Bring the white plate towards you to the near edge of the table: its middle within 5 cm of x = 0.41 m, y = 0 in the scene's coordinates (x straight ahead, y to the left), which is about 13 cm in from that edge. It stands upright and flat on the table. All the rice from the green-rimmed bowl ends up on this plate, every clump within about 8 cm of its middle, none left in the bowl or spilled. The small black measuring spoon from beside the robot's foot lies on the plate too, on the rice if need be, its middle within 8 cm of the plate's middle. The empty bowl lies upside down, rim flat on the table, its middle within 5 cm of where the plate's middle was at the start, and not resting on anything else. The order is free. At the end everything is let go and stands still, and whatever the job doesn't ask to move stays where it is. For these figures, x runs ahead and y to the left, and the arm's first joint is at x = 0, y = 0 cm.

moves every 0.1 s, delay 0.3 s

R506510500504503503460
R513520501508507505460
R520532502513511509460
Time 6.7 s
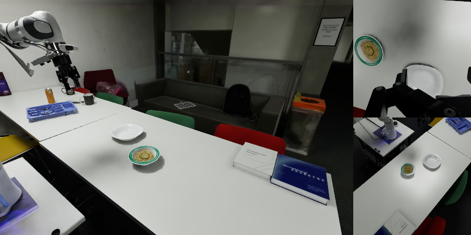C524 R370561462523597490414526545084e320477355

R524539502516514511460
R520532501514512509464
R520533501514512509473
R519534502516512510481
R516528502513510508490
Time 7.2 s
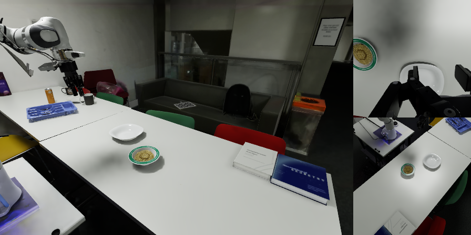C524 R375570463516599498418514555051e321477355

R520531501514510509500
R522533502515511509500
R519527502513509508500
R521531501514510508500
R522533503515511509500
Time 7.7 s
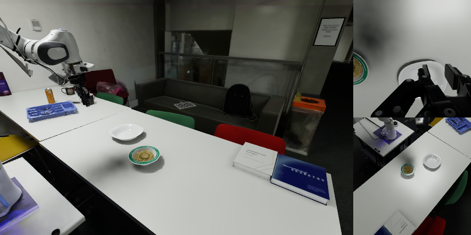C524 R382581463505599513426495567027e325476356

R518528503513509508500
R520531503514509508500
R522533504515511508500
R518528504513509506500
R522532502512510507500
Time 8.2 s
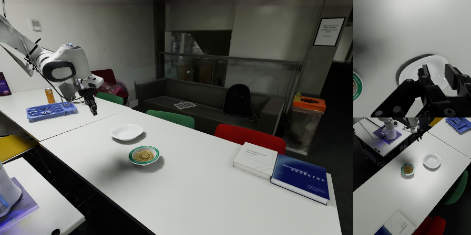C524 R390593463497596529438475574027e331475361

R524534504513511507500
R522528504511509506500
R527531505512510506500
R530533507513511506500
R526527508512509505500
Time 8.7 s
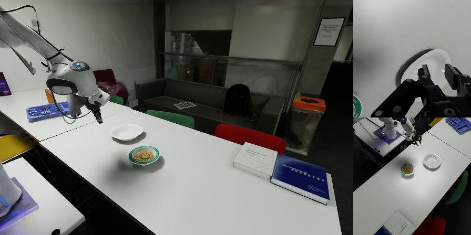C524 R395604464490588546453455576027e340475368

R528531508512509506500
R530533510514510508500
R527527509512509506500
R531530506513509506500
R531529507513510506500
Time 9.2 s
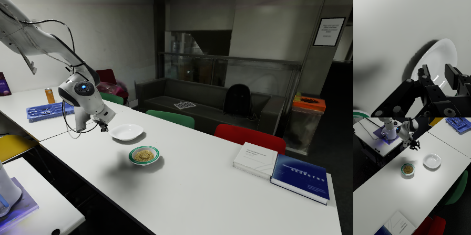C524 R402615464489579560469440574027e347478381

R529528507513510506500
R524521505509507503500
R521518504508506503500
R519514505507505502500
R518512505507505502500
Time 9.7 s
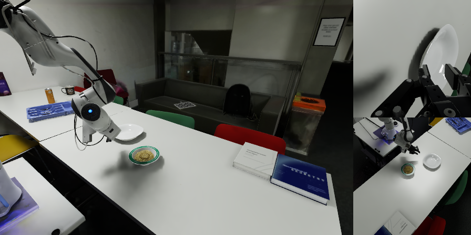C524 R410625465490568572484427567028e356484393

R517511504507505502500
R516510503506505501500
R515509503506504501500
R514508503505504501500
R514507503505504501500
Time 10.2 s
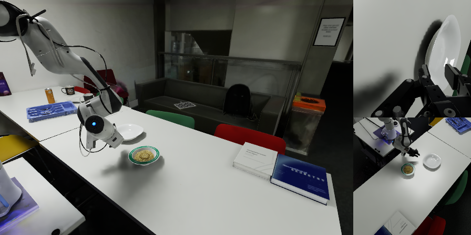C524 R413631466491563577492422562028e362489399

R513506503505504500500
R511504503504503500500
R509502502503502499500
R508500502503501499500
R507498503502501498500
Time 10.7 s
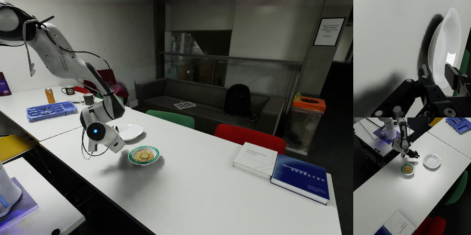C524 R416634466492559580496420559028e365492402

R507498502502501498500
R506498502
R505499502
R503499501
hold
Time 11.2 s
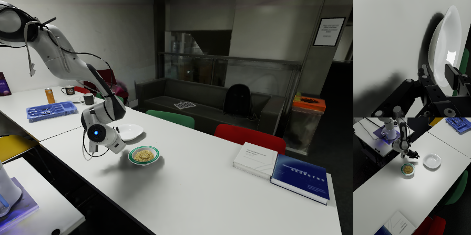C524 R417634466493559581496419558028e366492403

hold
hold
hold
hold
hold
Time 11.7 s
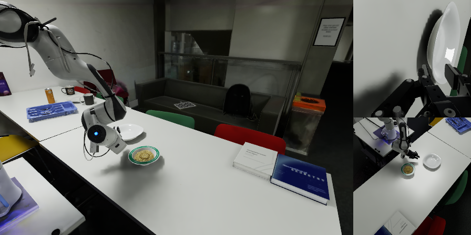C524 R418634466494558582496418557028e366493403

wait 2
R502506511
R503512523
R503518533
R503522536
R502520527
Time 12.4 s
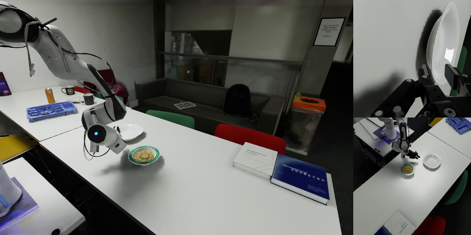C524 R418634468494557582496418557028e367493404

R502520523
R502519519
R502515515
R501514514
R501513512497501500500
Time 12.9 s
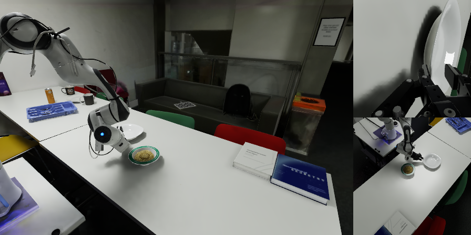C524 R418639479493555583496417555028e369499410

R501512511497501500500
R500511509497500500500
R500510507496500500500
R500509507496500499500
R500509508497501499500
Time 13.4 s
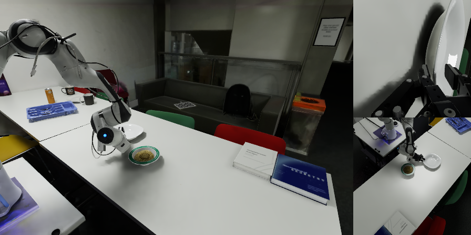C524 R418643484493555583496416555028e370503413

R500508507497501500500
R499507505497501500500
R500506502496500500500
R500505501496500499500
R500504500496500499500
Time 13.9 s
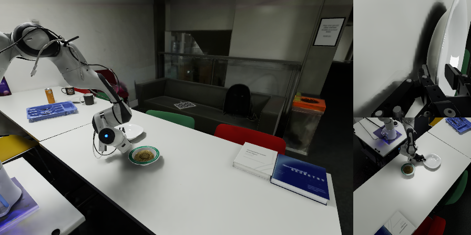C524 R418645487493555583496416555028e370504415

R499503500496500500500
R499502500
R499501500498501500472
R500500499499501500472
R501499498500501501474
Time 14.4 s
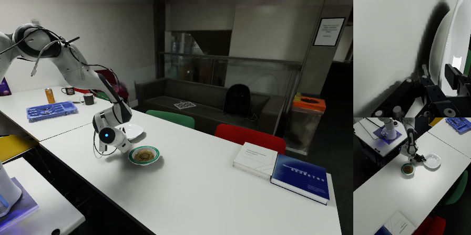C524 R418646487494556582496417556028e370505416

R502499498500501501484
R501499497500500500490
R501499498500500500490
R501499498500500500490
R501499498
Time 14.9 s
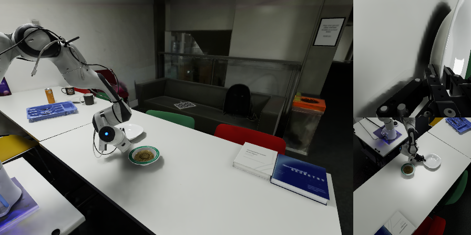C524 R418646488494558581497418558009e369505416

hold
hold
hold
R498499500
R498499500
R498499500
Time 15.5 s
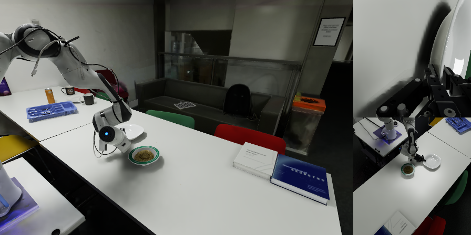C524 R418646487494558581497418558009e369505416

R498499500
R498499500
R498499500
R498499500
R498499500
R498499500
R498499500
R498499500
R498499500
R498499500
R498499500
R498499500
R498499500
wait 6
R500486500
R500472499
R497468486501498500490
R495464474501496500490
R497469474
R496475468502497501491
R493481465503496501491
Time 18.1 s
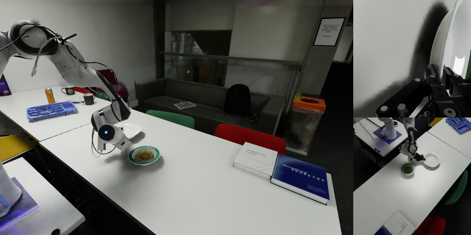C524 R416643485491559581493419558009e368502414

R491485460503494501491
R495486471504496501491
R495486470504496500491
R495485469504495500491
R493485464504494500491
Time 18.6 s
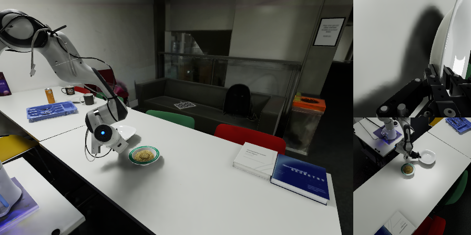C524 R412640470484560578489420559009e368496407

R497485473504496500491
R498484472504496500491
R497485469503495500491
R495485464503494500491
R499485473503497500491
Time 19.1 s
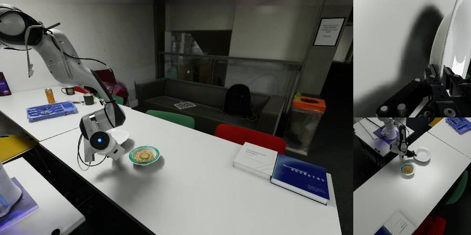C524 R407640457476560577484420557009e370494402

R499485471504497500491
R498486469504496500491
R497487466504495500491
R501487476503497500491
R503492479503498499491
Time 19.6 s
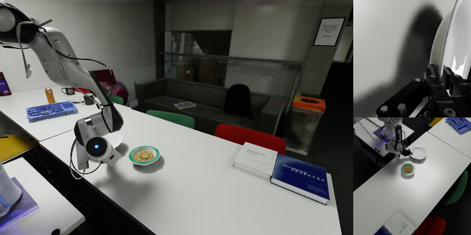C524 R402640443469559574479420556009e371493398

R504495484503498499491
R505497487503499500491
R507502492
R510506496
R511509498
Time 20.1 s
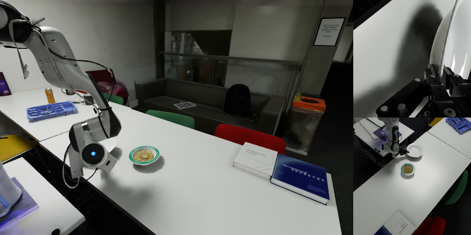C524 R398640433463559572475419553009e373492395

R512511500
R514510503
R516510505
R518510506502503499491
R518510507502503499491
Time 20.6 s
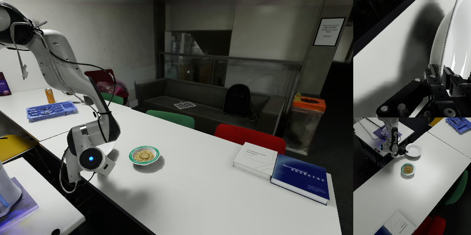C524 R396642429462558572474419552009e375494395

R519508508502504499491
R519505508502504500491
R519503508502504500519
R519501508502504500519
R519501508503504500519
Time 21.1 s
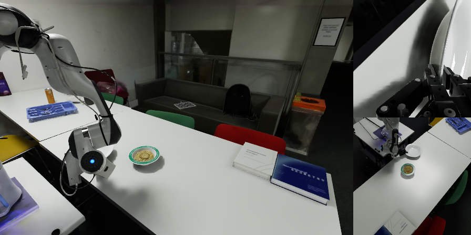C524 R395645429461559571474419552009e377496397

R518503506502504499511
R516505503500504499500
R509507500
R503507499
R500506499
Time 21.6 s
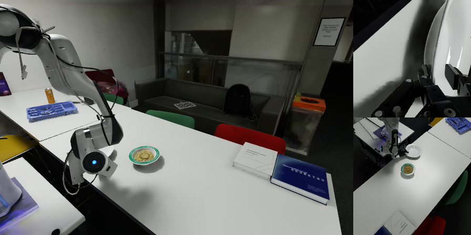C524 R399644431463556574474417550028e378497397

R499503500
hold
hold
hold
hold
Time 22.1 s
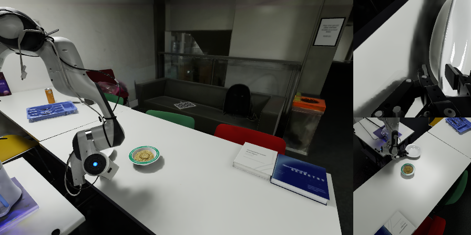C524 R400646431464557574475418551028e380498398

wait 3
R505491489
R510483478
R516474468
R519466461
R525464465502500502500
R530465470503501502500
R527472478503501503500
R530479484503500503500
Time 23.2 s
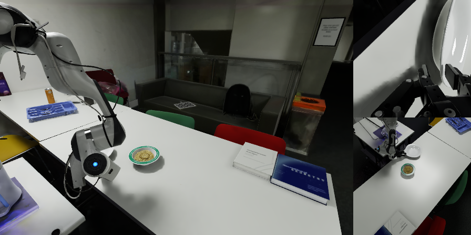C524 R406642423465559573474419553028e379496394

R533483488503500504500
R536486490503500504500
R540491488503500505500
R542496486503500505500
R541500485503499505500
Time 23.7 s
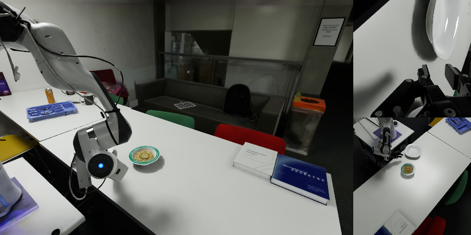C524 R419633417469556577476417551028e380494388

R542503486503499506500
R542505487503499506500
R541506488503499506500
R542508489503499506500
R543509490503499505500
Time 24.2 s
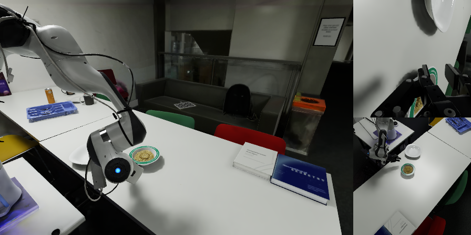C524 R437629414472553580479415548028e387499386

R541509491503499505500
R531509493503499505500
R526509494503500505500
R522508496503500504500
R520507497503500504500
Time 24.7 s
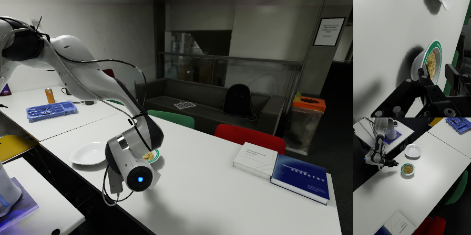C524 R453630411473550582481414547028e395507384

R518505497503500504500
R515505497503500504500
R512504497503500504500
R510504497503500504500
R509504498503499504500
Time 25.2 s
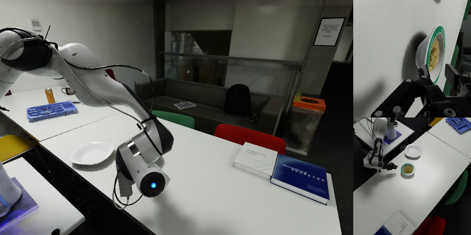C524 R462631409473549583483413546028e400513382

R509504498503499504500
R508504498503499503500
R505504499503500503500
R501504499502500503500
R499504499502499504500
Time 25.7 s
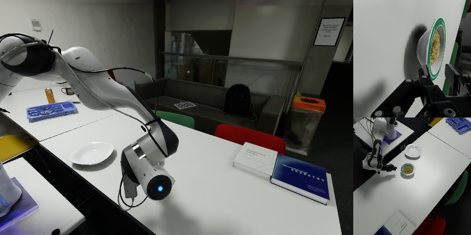C524 R466631409474548584484412545028e402516380

R498503499502499504500
R498503499502499503500
R498503499502499503500
R498503499
hold
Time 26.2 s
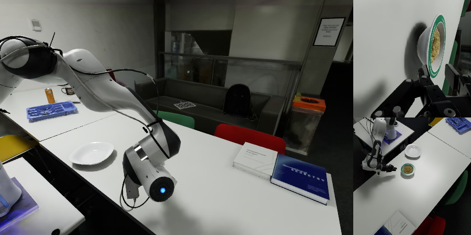C524 R468632409473547584485412544028e403518380

hold
hold
R499498500
hold
R498499500
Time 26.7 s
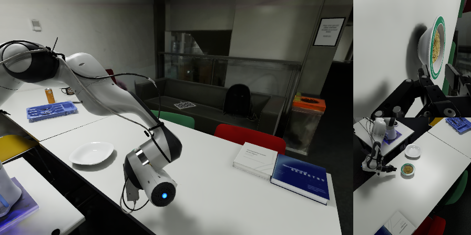C524 R467633408472545585487410543028e405520379

R498499500
R498499500
R498499500
R498499500
R498499500
R498499500
R498499500
R498499500
R498499500
R498499500
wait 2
R495506513
R492513524
R493514524
R495517527
R498517525499503498500
R501515521499504498500
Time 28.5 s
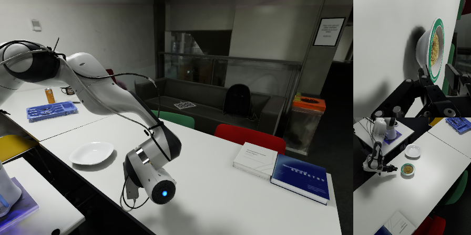C524 R465633412470544585487410542028e404520380

R502514518499504497500
R504513515500504497500
R505511514500504497500
R505511512500504497500
R505510510500504497500
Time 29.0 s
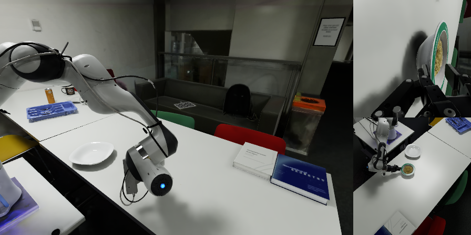C524 R461638420468545583487411543028e404520384

R505510510500504497500
R506510509500504497500
R506510510501504497500
R506510508501504497500
R507509505500504497500
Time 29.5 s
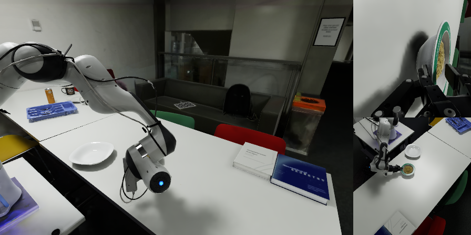C524 R460639424468545583487411543028e403520386

R508508502500504497500
R508508501500504497500
R509507501500504497500
R509507501500503497500
R506506501500502497500
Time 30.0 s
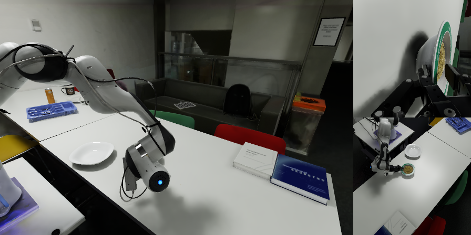C524 R459640426468545584487411543028e403520386

R504506501500501498472
R502505501500501499472
R501504500500500500474
R500503500500500500483
R500502500501499500487
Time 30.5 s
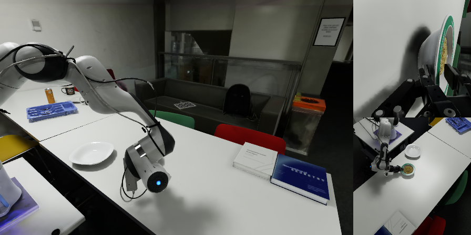C524 R461641426472546585486411543021e403520386

R500502500501499500487
R500502500501499500487
hold
hold
hold
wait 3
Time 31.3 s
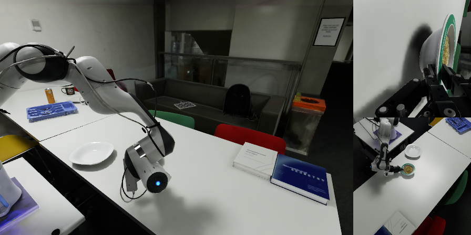C524 R461642426473546585486411543013e403520387

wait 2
R500486500
R500471500
R495454500
R491437500
R475436500500498503490
R459441499499498505490
R449450499499498507490
R442461499499498508490
R440469499499498508490
R439473499499498507490
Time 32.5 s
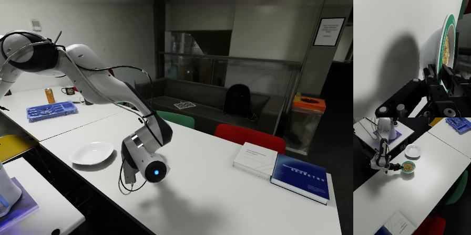C524 R459631427472546584484411543013e398512386

R440475498499498507490
R440476498498498506490
R442476498498498505490
R442477498498499506490
R441477498497499506490
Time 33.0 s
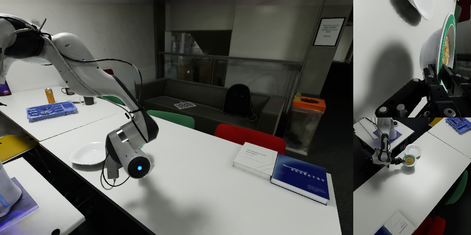C524 R440627428465543583491410543013e391503386

R441478497497499507490
R442478497496499509490
R442479498496500510490
R444479499495501511490
R444481499494502512490
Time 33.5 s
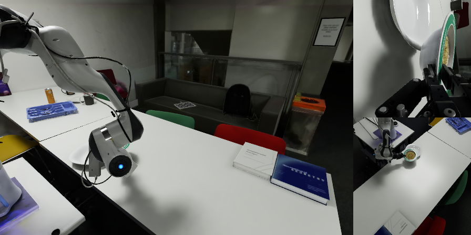C524 R421626428461542582497411545013e385497385

R443481499494502514490
R443482500494502514490
R444483500493502515490
R444484500493502515490
R448484501493502515490
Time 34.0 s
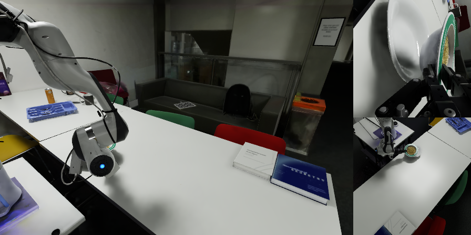C524 R402626428456541580510414549013e379492384

R460483501495501512490
R466483501495501510490
R472483502496501509490
R474484502496501508490
R476484502497501507490
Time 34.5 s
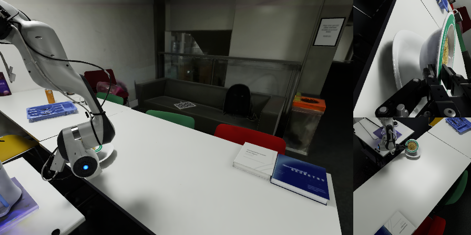C524 R385627427451539578525420555013e375489384

R479484502497501506490
R482484503497501506490
R485484503498502505490
R486484503498502505490
R487484504498502504490
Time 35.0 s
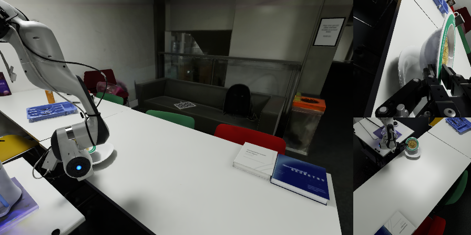C524 R377627427449538577531425558013e373488384

R488485504498502504490
R491484505499501503490
R494484505499501503490
R496484505
R497485505
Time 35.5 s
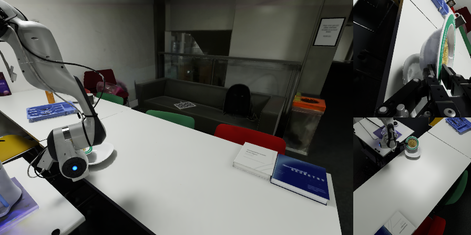C524 R373627426448538577535427559013e373488384

R497485505
R497485505
R498485504
R500487503
R501490502
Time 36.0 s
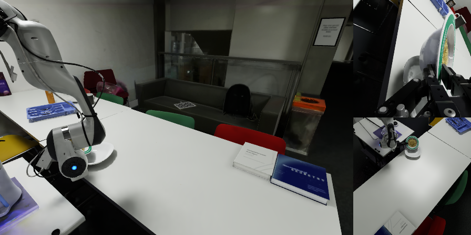C524 R372627427447537576536428560013e372487384

R501494500
R500498499
R499501498
R500503498
R500503498
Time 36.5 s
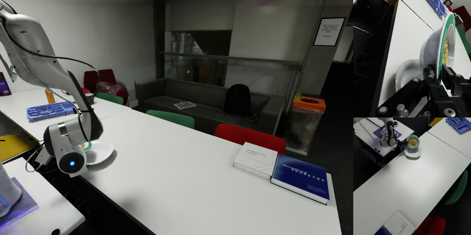C524 R372623428448537577537428559013e368485381

R501503498
R501503499
R501503499
R501503499
R501503499
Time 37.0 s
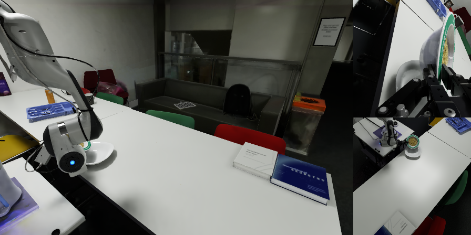C524 R371623428448537577537428560013e368484381

R502502499
R502502500
R503501500
R502500500
hold
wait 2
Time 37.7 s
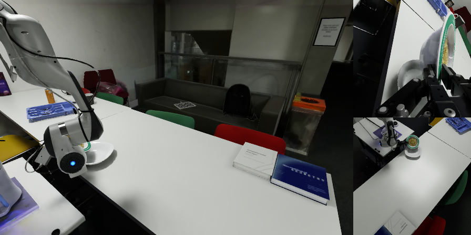C524 R371624428448537576537429560013e368485381

hold
R498498500499502504490
R497498500496504509490
R495498500493507516490
R493497501491509521490
R493497502490510522490
R494496502490510521490
R497495503489510520490
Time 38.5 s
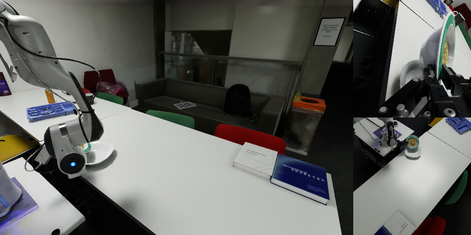C524 R371624427447537577544434562013e369485382

R498493504489510520490
R500492505489509519490
R501490506490509518490
R503489507491508517490
R505488508491508516490
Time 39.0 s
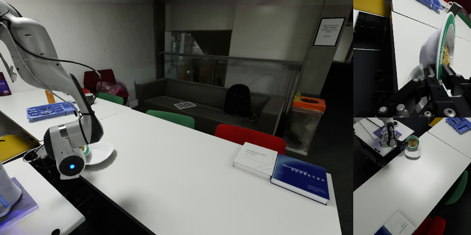C524 R370624427447535577563456564013e370486382

R506487509491507515490
R507486509491507514490
R507484509492507514490
R506484509492507514490
R506484509492506515490
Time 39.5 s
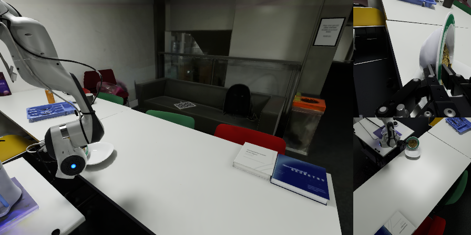C524 R371623428447535578575477562013e370486382

R506484509491506515490
R506485509491506515490
R505485508491506514490
R506485508490506515490
R507485507490506516490
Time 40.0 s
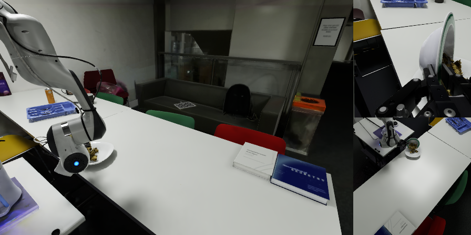C524 R374621430448534579582496556013e369485381

R509484507489506517490
R511484507488506518490
R511484508487507518490
R511484508487507518490
R507487507491505513490
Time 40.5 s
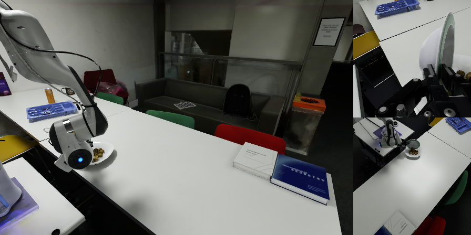C524 R378617432448533579586517549013e367484380

R502490505494502508490
R499493503496501505490
R497495502497500503490
R497495503498500503490
R497495503
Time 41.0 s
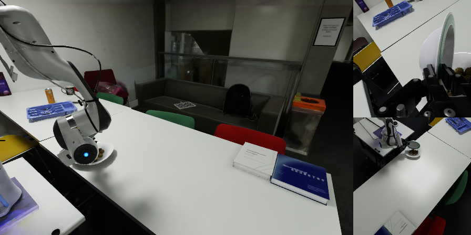C524 R382614433449534579585535540013e365483379

R498495503
R498496502
R499497501
hold
hold
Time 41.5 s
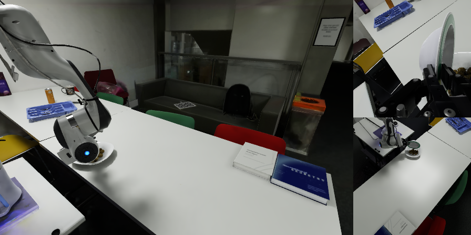C524 R381614434448534578584538540013e365483379

R499501498
R498502499
R499501499
hold
hold
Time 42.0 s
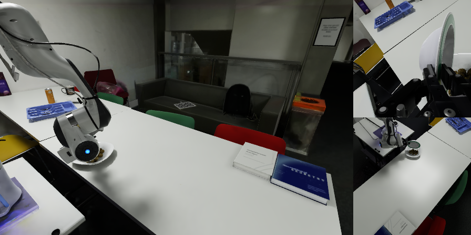C524 R381613434447534578583539539013e364482378

hold
R507491500498502504490
R513480500495504509490
R522472507492506515490
R529466514491508519490
R531475526491508520490
R530487535492508519490
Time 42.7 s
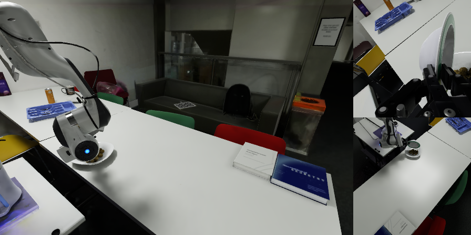C524 R382611434447533578582544536013e363482378

R526498539493507518490
R525508546494507517490
R524515550495507518490
R526519552495507518490
R521519541497505514490
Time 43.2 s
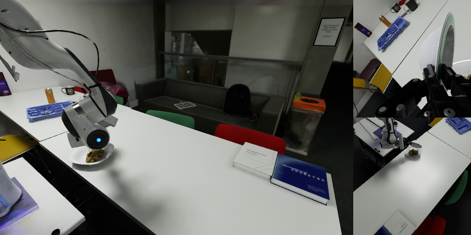C524 R391602442449531580573564522013e361481377

R522519541497505514490
R524518543497506515490
R527517549496507516490
R521516540497505513490
R521517542497505513490
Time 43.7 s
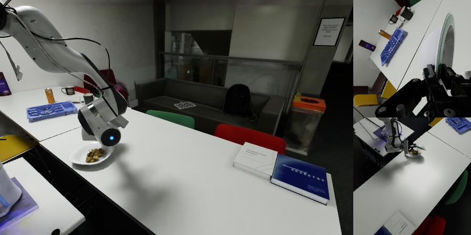C524 R397605456450527582562577513013e368486386

R522518545497506514490
R525518550497507516490
R520517541498506513490
R520519543497506513490
R521520545497506514490
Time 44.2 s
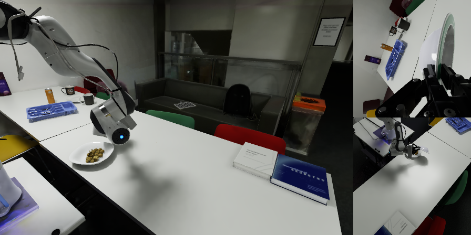C524 R404607468452524584550587504013e373491393

R524521550496507516490
R519520542497506513490
R520523544497506513490
R521525546496507514490
R524526550495508515490
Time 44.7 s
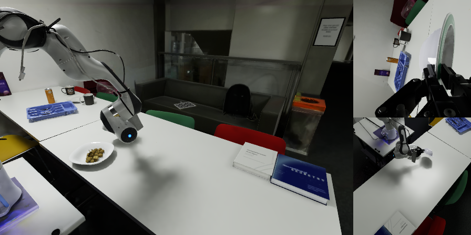C524 R410609481454521586535593497013e377497399

R522533547495508515490
R519539543495507515490
R512547530496506513490
R508552520497505512490
R505547514499504508490
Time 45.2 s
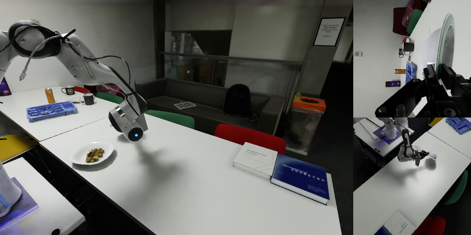C524 R416613494456518588519598489013e381504404

R505540511500503506490
R505527511501503504490
R505517511502503503490
R505511510502503502490
R504509510502503502490
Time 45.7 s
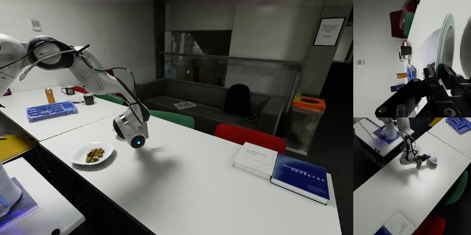C524 R417625498457518588509598484013e386513409

R503510509502503502540
R502510509502503502540
R501511507502502502540
R501510505501501501540
R501508502500500500540
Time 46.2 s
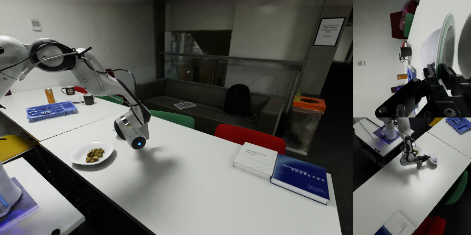C524 R418626499458517589508599485017e387515410

R501503501500500499540
R501500500500500499538
R500498500500500499529
R499498499500500499521
R499498499500500499513
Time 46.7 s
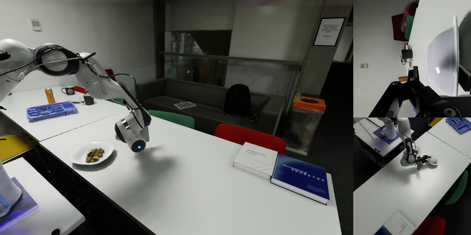C524 R419629500459516590506599485059e389518410

R499498499
R499499499
R499499499
R499499499
R499499499
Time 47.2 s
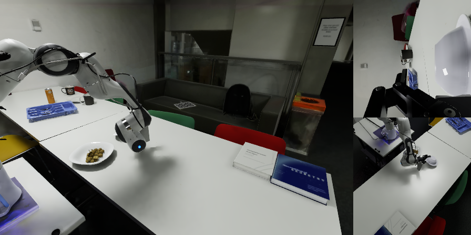C524 R419629501459516590506599486084e389518410

R499499499
R499499499
R499499499
R499504498495500498500
R499510497491500496500
R499515497486500494500
R497518496483499493500
R495519495482498493500
R495519494481498494500
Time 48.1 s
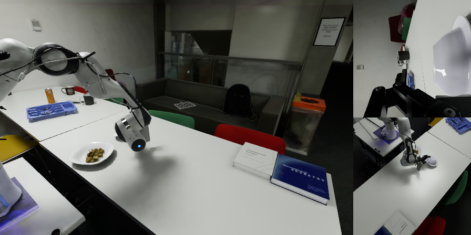C524 R420631500460520590509598482084e388517411

R497517491481498495500
R499516488482498495500
R501511484485498496500
R502506482488498498500
R502503482491498499500
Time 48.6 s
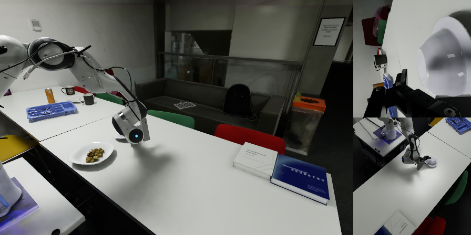C524 R420638500464540584518591464084e383514413

R501502486493499500500
R500502487494499500500
R499502488494498500500
R499502488493498500500
R500502488493498499500
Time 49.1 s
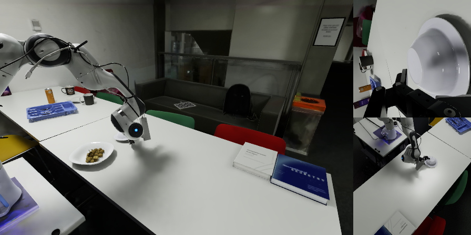C524 R422640496466550580522587455084e380511413

R500501490494498500500
R498500493495498500500
R497501495495499501500
R496501495496499501500
R496502496496498501500
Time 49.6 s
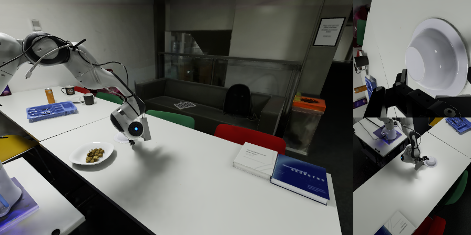C524 R424640493467553578523585452084e380510413

R496502496496498501500
R498501497497499501500
hold
hold
hold
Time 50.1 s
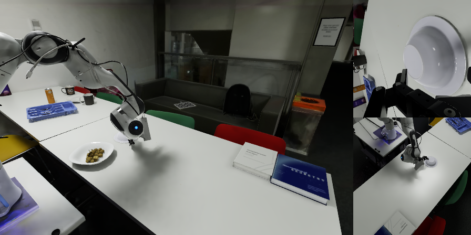C524 R423641492466555576523583450084e379510413

hold
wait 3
R504486491498498496500
R508473482495496492500
R511460465492493488460
R511451452490490485460
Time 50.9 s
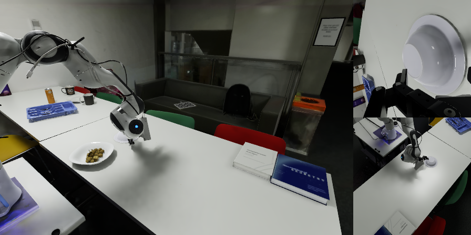C524 R423641491465556575524583449084e378508413

R505458447490489486460
R499470447492489488460
R494482449492490490464
R492493462495492493473
R492496463495491492481
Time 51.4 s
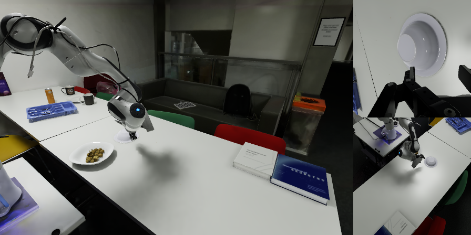C524 R429629477467570564542571444060e372498406

R493497461495489492490
R495496456494488490500
R496495466496490492500
R497493465497490492500
R496492462496489492500
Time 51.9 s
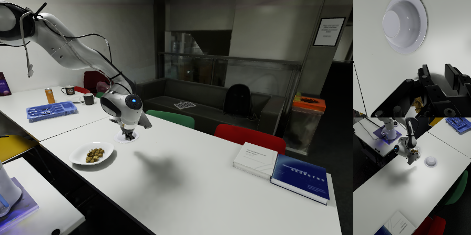C524 R428626460468579553555561442027e367491399

R497492456495488491500
R497493466497490492500
R496492466497490492500
R496492463496489492500
R496492457495487491500
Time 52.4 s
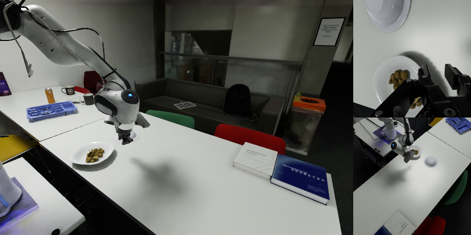C524 R428625445470586542567550445027e364487393

R497493466497490493500
R497492465497490492500
R497492462496489492500
R497492457495488491500
R497492467497490493500
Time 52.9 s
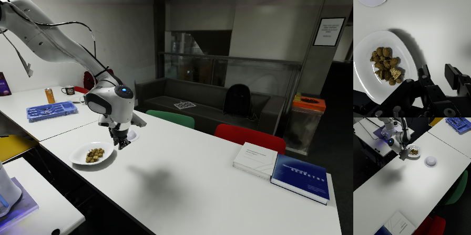C524 R427623430474591532577540450027e360483386

R496492466498491493500
R496492462497490493500
R496492455496490492500
R496493465498492494500
R495492464498493494500
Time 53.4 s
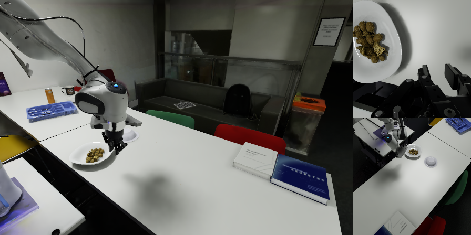C524 R427622416479595522586529457027e356480378

R495492461498493494500
R495492454497492493500
R496493463498495495500
R495493463498496495500
R494493461498496495500
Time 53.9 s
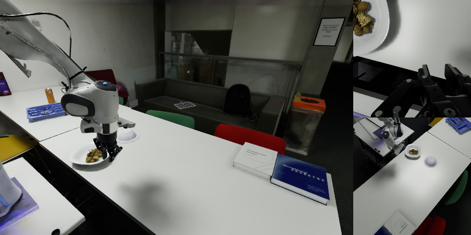C524 R425621401485598513592519465027e351477369

R494494455497496495500
R495494463498498496500
R493494462498499496500
R492495460498499496500
R490496455498500496500
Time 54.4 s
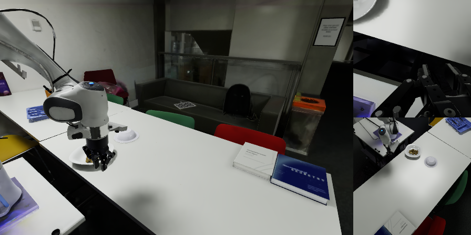C524 R423620386490599507595512472027e345476360

R492496463499500497500
R490497462499502497500
R488498460499502498500
R486499454499503498500
R489499463499503499500
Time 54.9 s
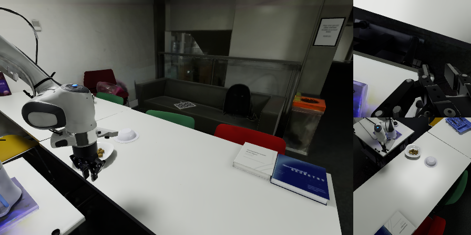C524 R420620372493600503596507473027e338476354

R487499462500505499500
R484500461501506500500
R480502455501507501500
R484501463501506501500
R483501462501506501500
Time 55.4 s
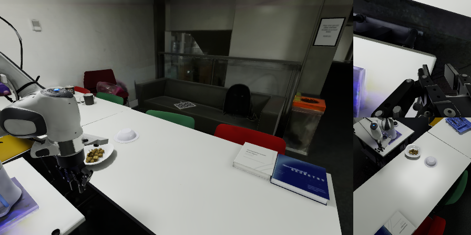C524 R415621359495600502595506469027e332476350

R481502460501507502500
R478503456501507503500
R481502461501506502500
R482501464501505502500
R484500469501505502500
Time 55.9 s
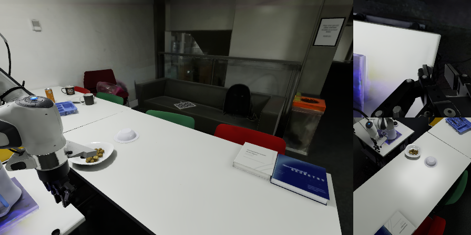C524 R408623347494600503591507460027e327477348

R486500471501504502500
R487500473501503503500
R488499476501503503500
R489499478501502503500e495501496
R489499479500502503500
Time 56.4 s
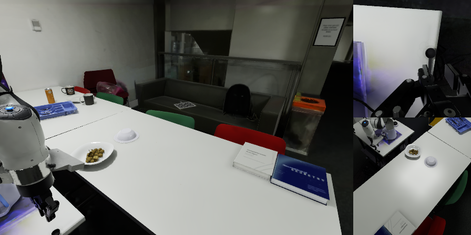C524 R403624337493600504588508453027e325477348

R490499479500501503500
R491498481500501503500
R491498481500501503500
R492497482
R493497483
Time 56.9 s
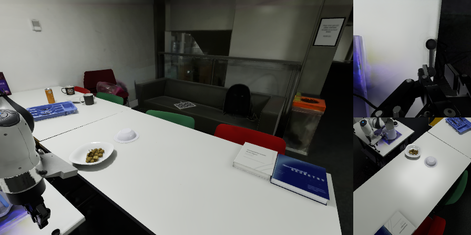C524 R401625333492600505586509450027e324478347

R494497485
R494497485
R495497486
R495497486
R496496487
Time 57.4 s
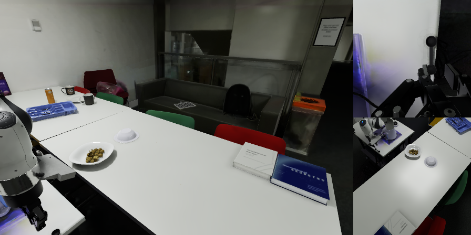C524 R400625332492600505585509449027e324478347

R498497490
R500498494
hold
hold
hold
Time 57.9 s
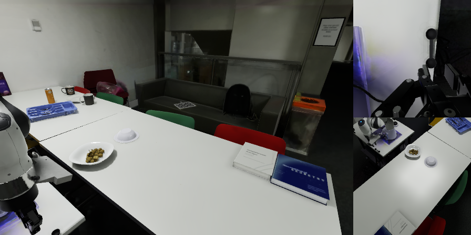C524 R399624329490599505585511449027e323478347

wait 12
R502515505
R504528509
R505529509
R503534507499501499500
R502533502
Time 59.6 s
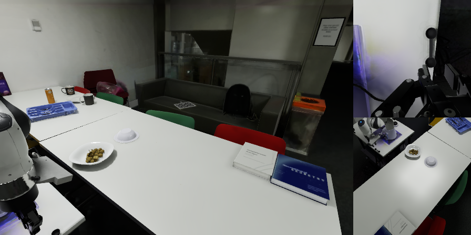C524 R399625329490599505586512450027e326477347

R501529500
R500527497
R499523495
R499520493
R498517491497499499500
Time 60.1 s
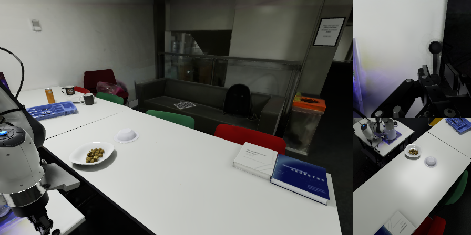C524 R400636333490599507585512449027e343477351

R499514491497499499500
R501513491497499499500
R501511491497500499500
R501511490
R501509490
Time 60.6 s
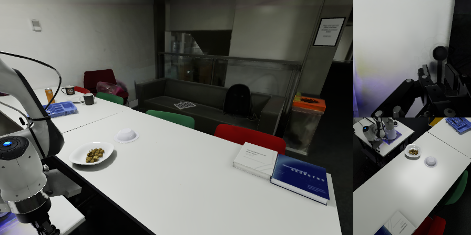C524 R399642334490599507586512450027e357479361

R502506491
R502503491
R503501492
R503500493
R503500493
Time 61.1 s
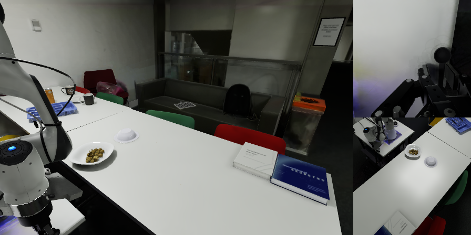C524 R398645334489599506586512450027e364481365

R502500494
R501500496499500499472
R500500498500500500472
R500500500500500500475
R500500501500500500484
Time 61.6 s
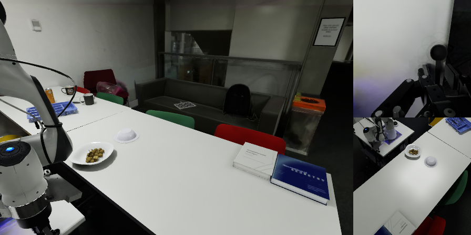C524 R399646332491599505586511449026e365481365

R500500501500500500493
R500500501500500500494
R500500500500500500494
R500500500500500500494
hold
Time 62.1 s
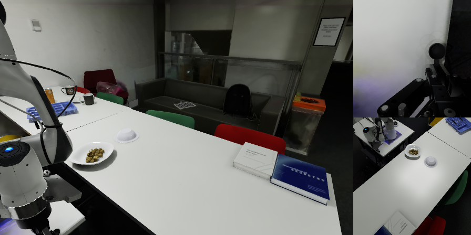C524 R399646332491599505586510449006e364481364

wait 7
R503484499
R505469498
R510455509501499500494e402482438
R513445526504500499494e382484431
R513448545505499498494e388488436
R513452554505498497494e401493447
R513459557504498496494e421498461
R507472546504498497494
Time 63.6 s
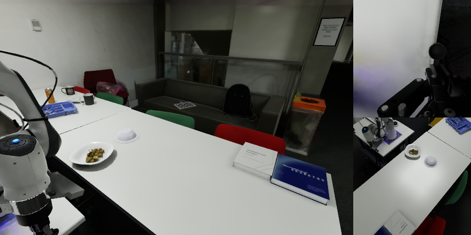C524 R402639330488599501587511453006e355479359

R502482544502497499494
R500488543501497501494
R501490548500496502494
R500492541500497502494
R499492542500497502494
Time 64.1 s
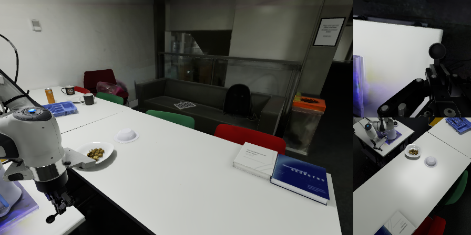C524 R408628347492600504590509457006e335477348

R499491544500497502494
R500490549501496502494
R499491541501497502494
R497492541501497502494
R496492542500497502494
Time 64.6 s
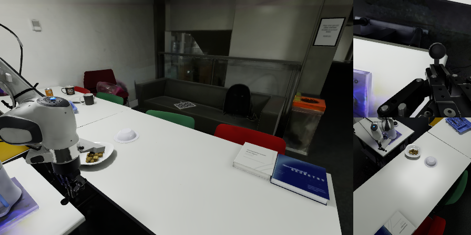C524 R411626362492600503593508463006e335476349

R495492548500497503494
R494493540500498503494
R492495540499498503494
R490497540499497503494
R488498544499497503494
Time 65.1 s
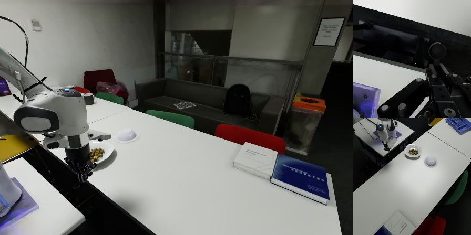C524 R411624378492600503595508470006e337476351

R489499536498498503494
R488501536498498502494
R486502537498497502494
R485503542498497502494
R487503535498498502494
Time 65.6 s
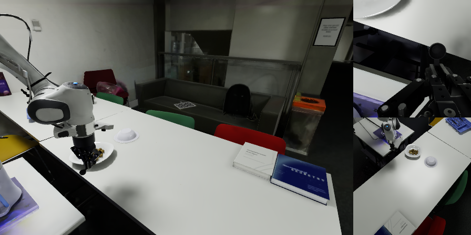C524 R409623393492600504597509476006e339476354

R486505535498498501494
R485507536498498501494
R483508541498497501494
R486507534
R485508535498498500494
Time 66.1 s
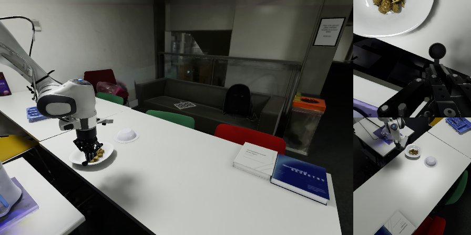C524 R404623407490599503598510481006e341476358

R484508536498498500494
R481509540498498500494
R485508533
R484508534498498500494
R484508536499498500494
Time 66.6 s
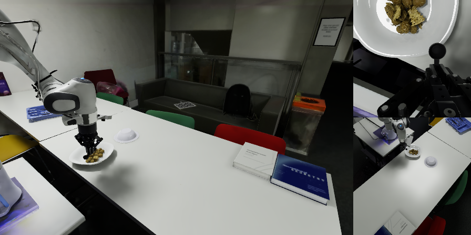C524 R397625420490599502599511487006e344476365

R482509541499498500494
R485508534
R485512534498498499494
R485516533498498499494
R488515528
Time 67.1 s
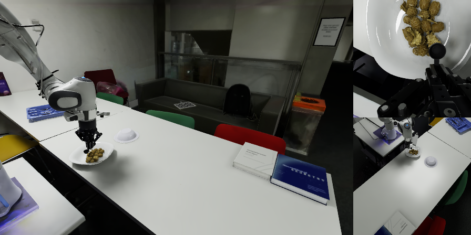C524 R391627434489599502599511492006e345476374

R491521521
R495525514498500500494
R497523509
R499523505
R500520504
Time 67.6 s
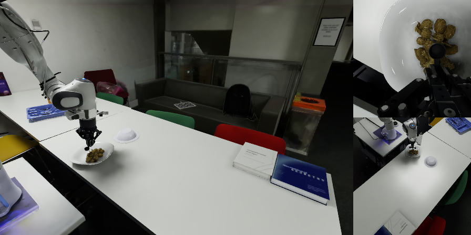C524 R385631444490599501599511495006e345478384

R501517503
R501515502
R501513502
R500509501
R501509501
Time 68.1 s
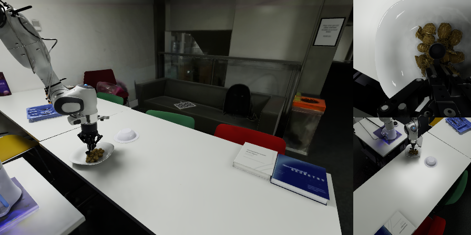C524 R385638446489599500599511495006e347481393

R501509501
R501509501
R501507501
R501504501
R501502501
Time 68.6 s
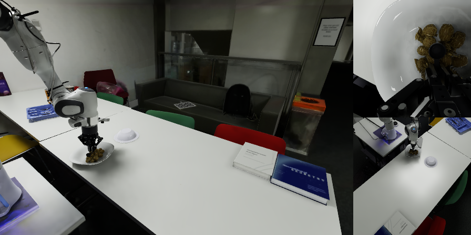C524 R385642446489599500599511495006e348483397

hold
hold
hold
hold
hold
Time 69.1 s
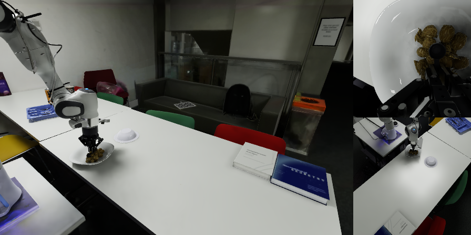C524 R385643446489599500599510495006e348484398

R500501500500500500522
R500500500500500500522
R500500499500500500521
R500500499500500500513
R500500499500500500505
hold
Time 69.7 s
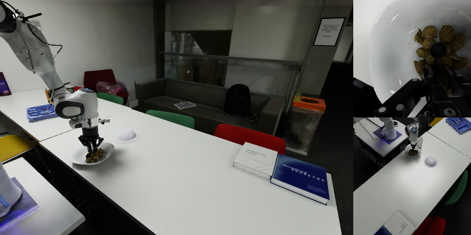C524 R385643446490599500599510495019e348484398

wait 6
R500486500
R500473500
R500454500500500500540
R497437499500501501540
R493426497500501501540
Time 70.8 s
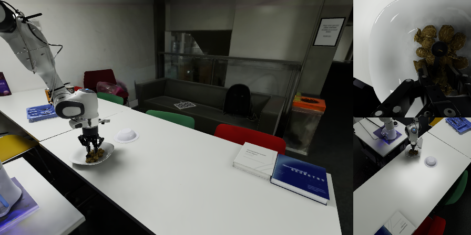C524 R385643446490599500599510495028e348483397

R491420495500501501540
R490420492500501501537
R491422489499502501529
R493444488499502501520
R496465488498502500512
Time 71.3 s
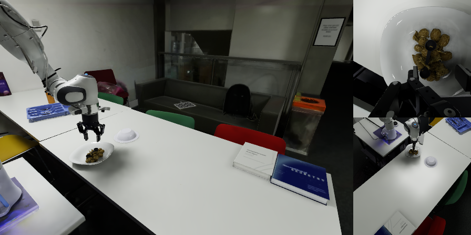C524 R387624449490600500599510497060e344478381

R498484488498502499500
R498495488496502499500
R498499488496502499500
R499499489496501499500
R499498492
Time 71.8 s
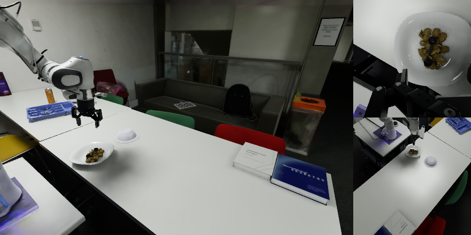C524 R385607449489599503599511497084e340475364

R499497495
R499497497
R499497498
hold
hold
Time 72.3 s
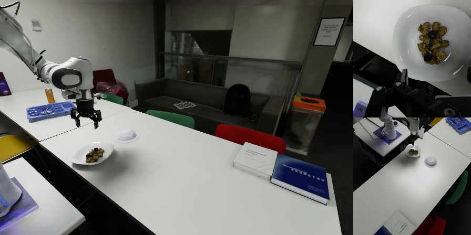C524 R385607446490600499599510495084e340475363

hold
hold
hold
hold
hold
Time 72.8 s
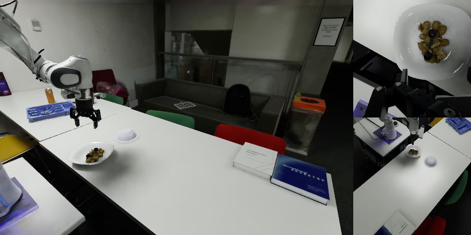C524 R385607446490600500599510495084e339475362

hold
hold
hold
hold
hold
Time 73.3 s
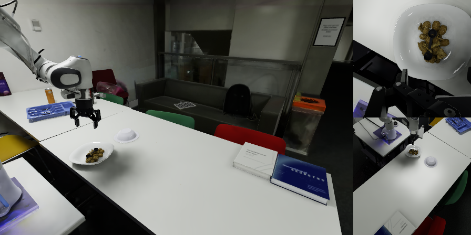C524 R385607446490600500599510495084e339475362

hold
hold
hold
hold
hold
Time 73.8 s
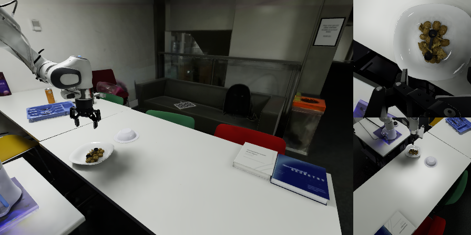C524 R385607446490599500599510495084e339475362

done
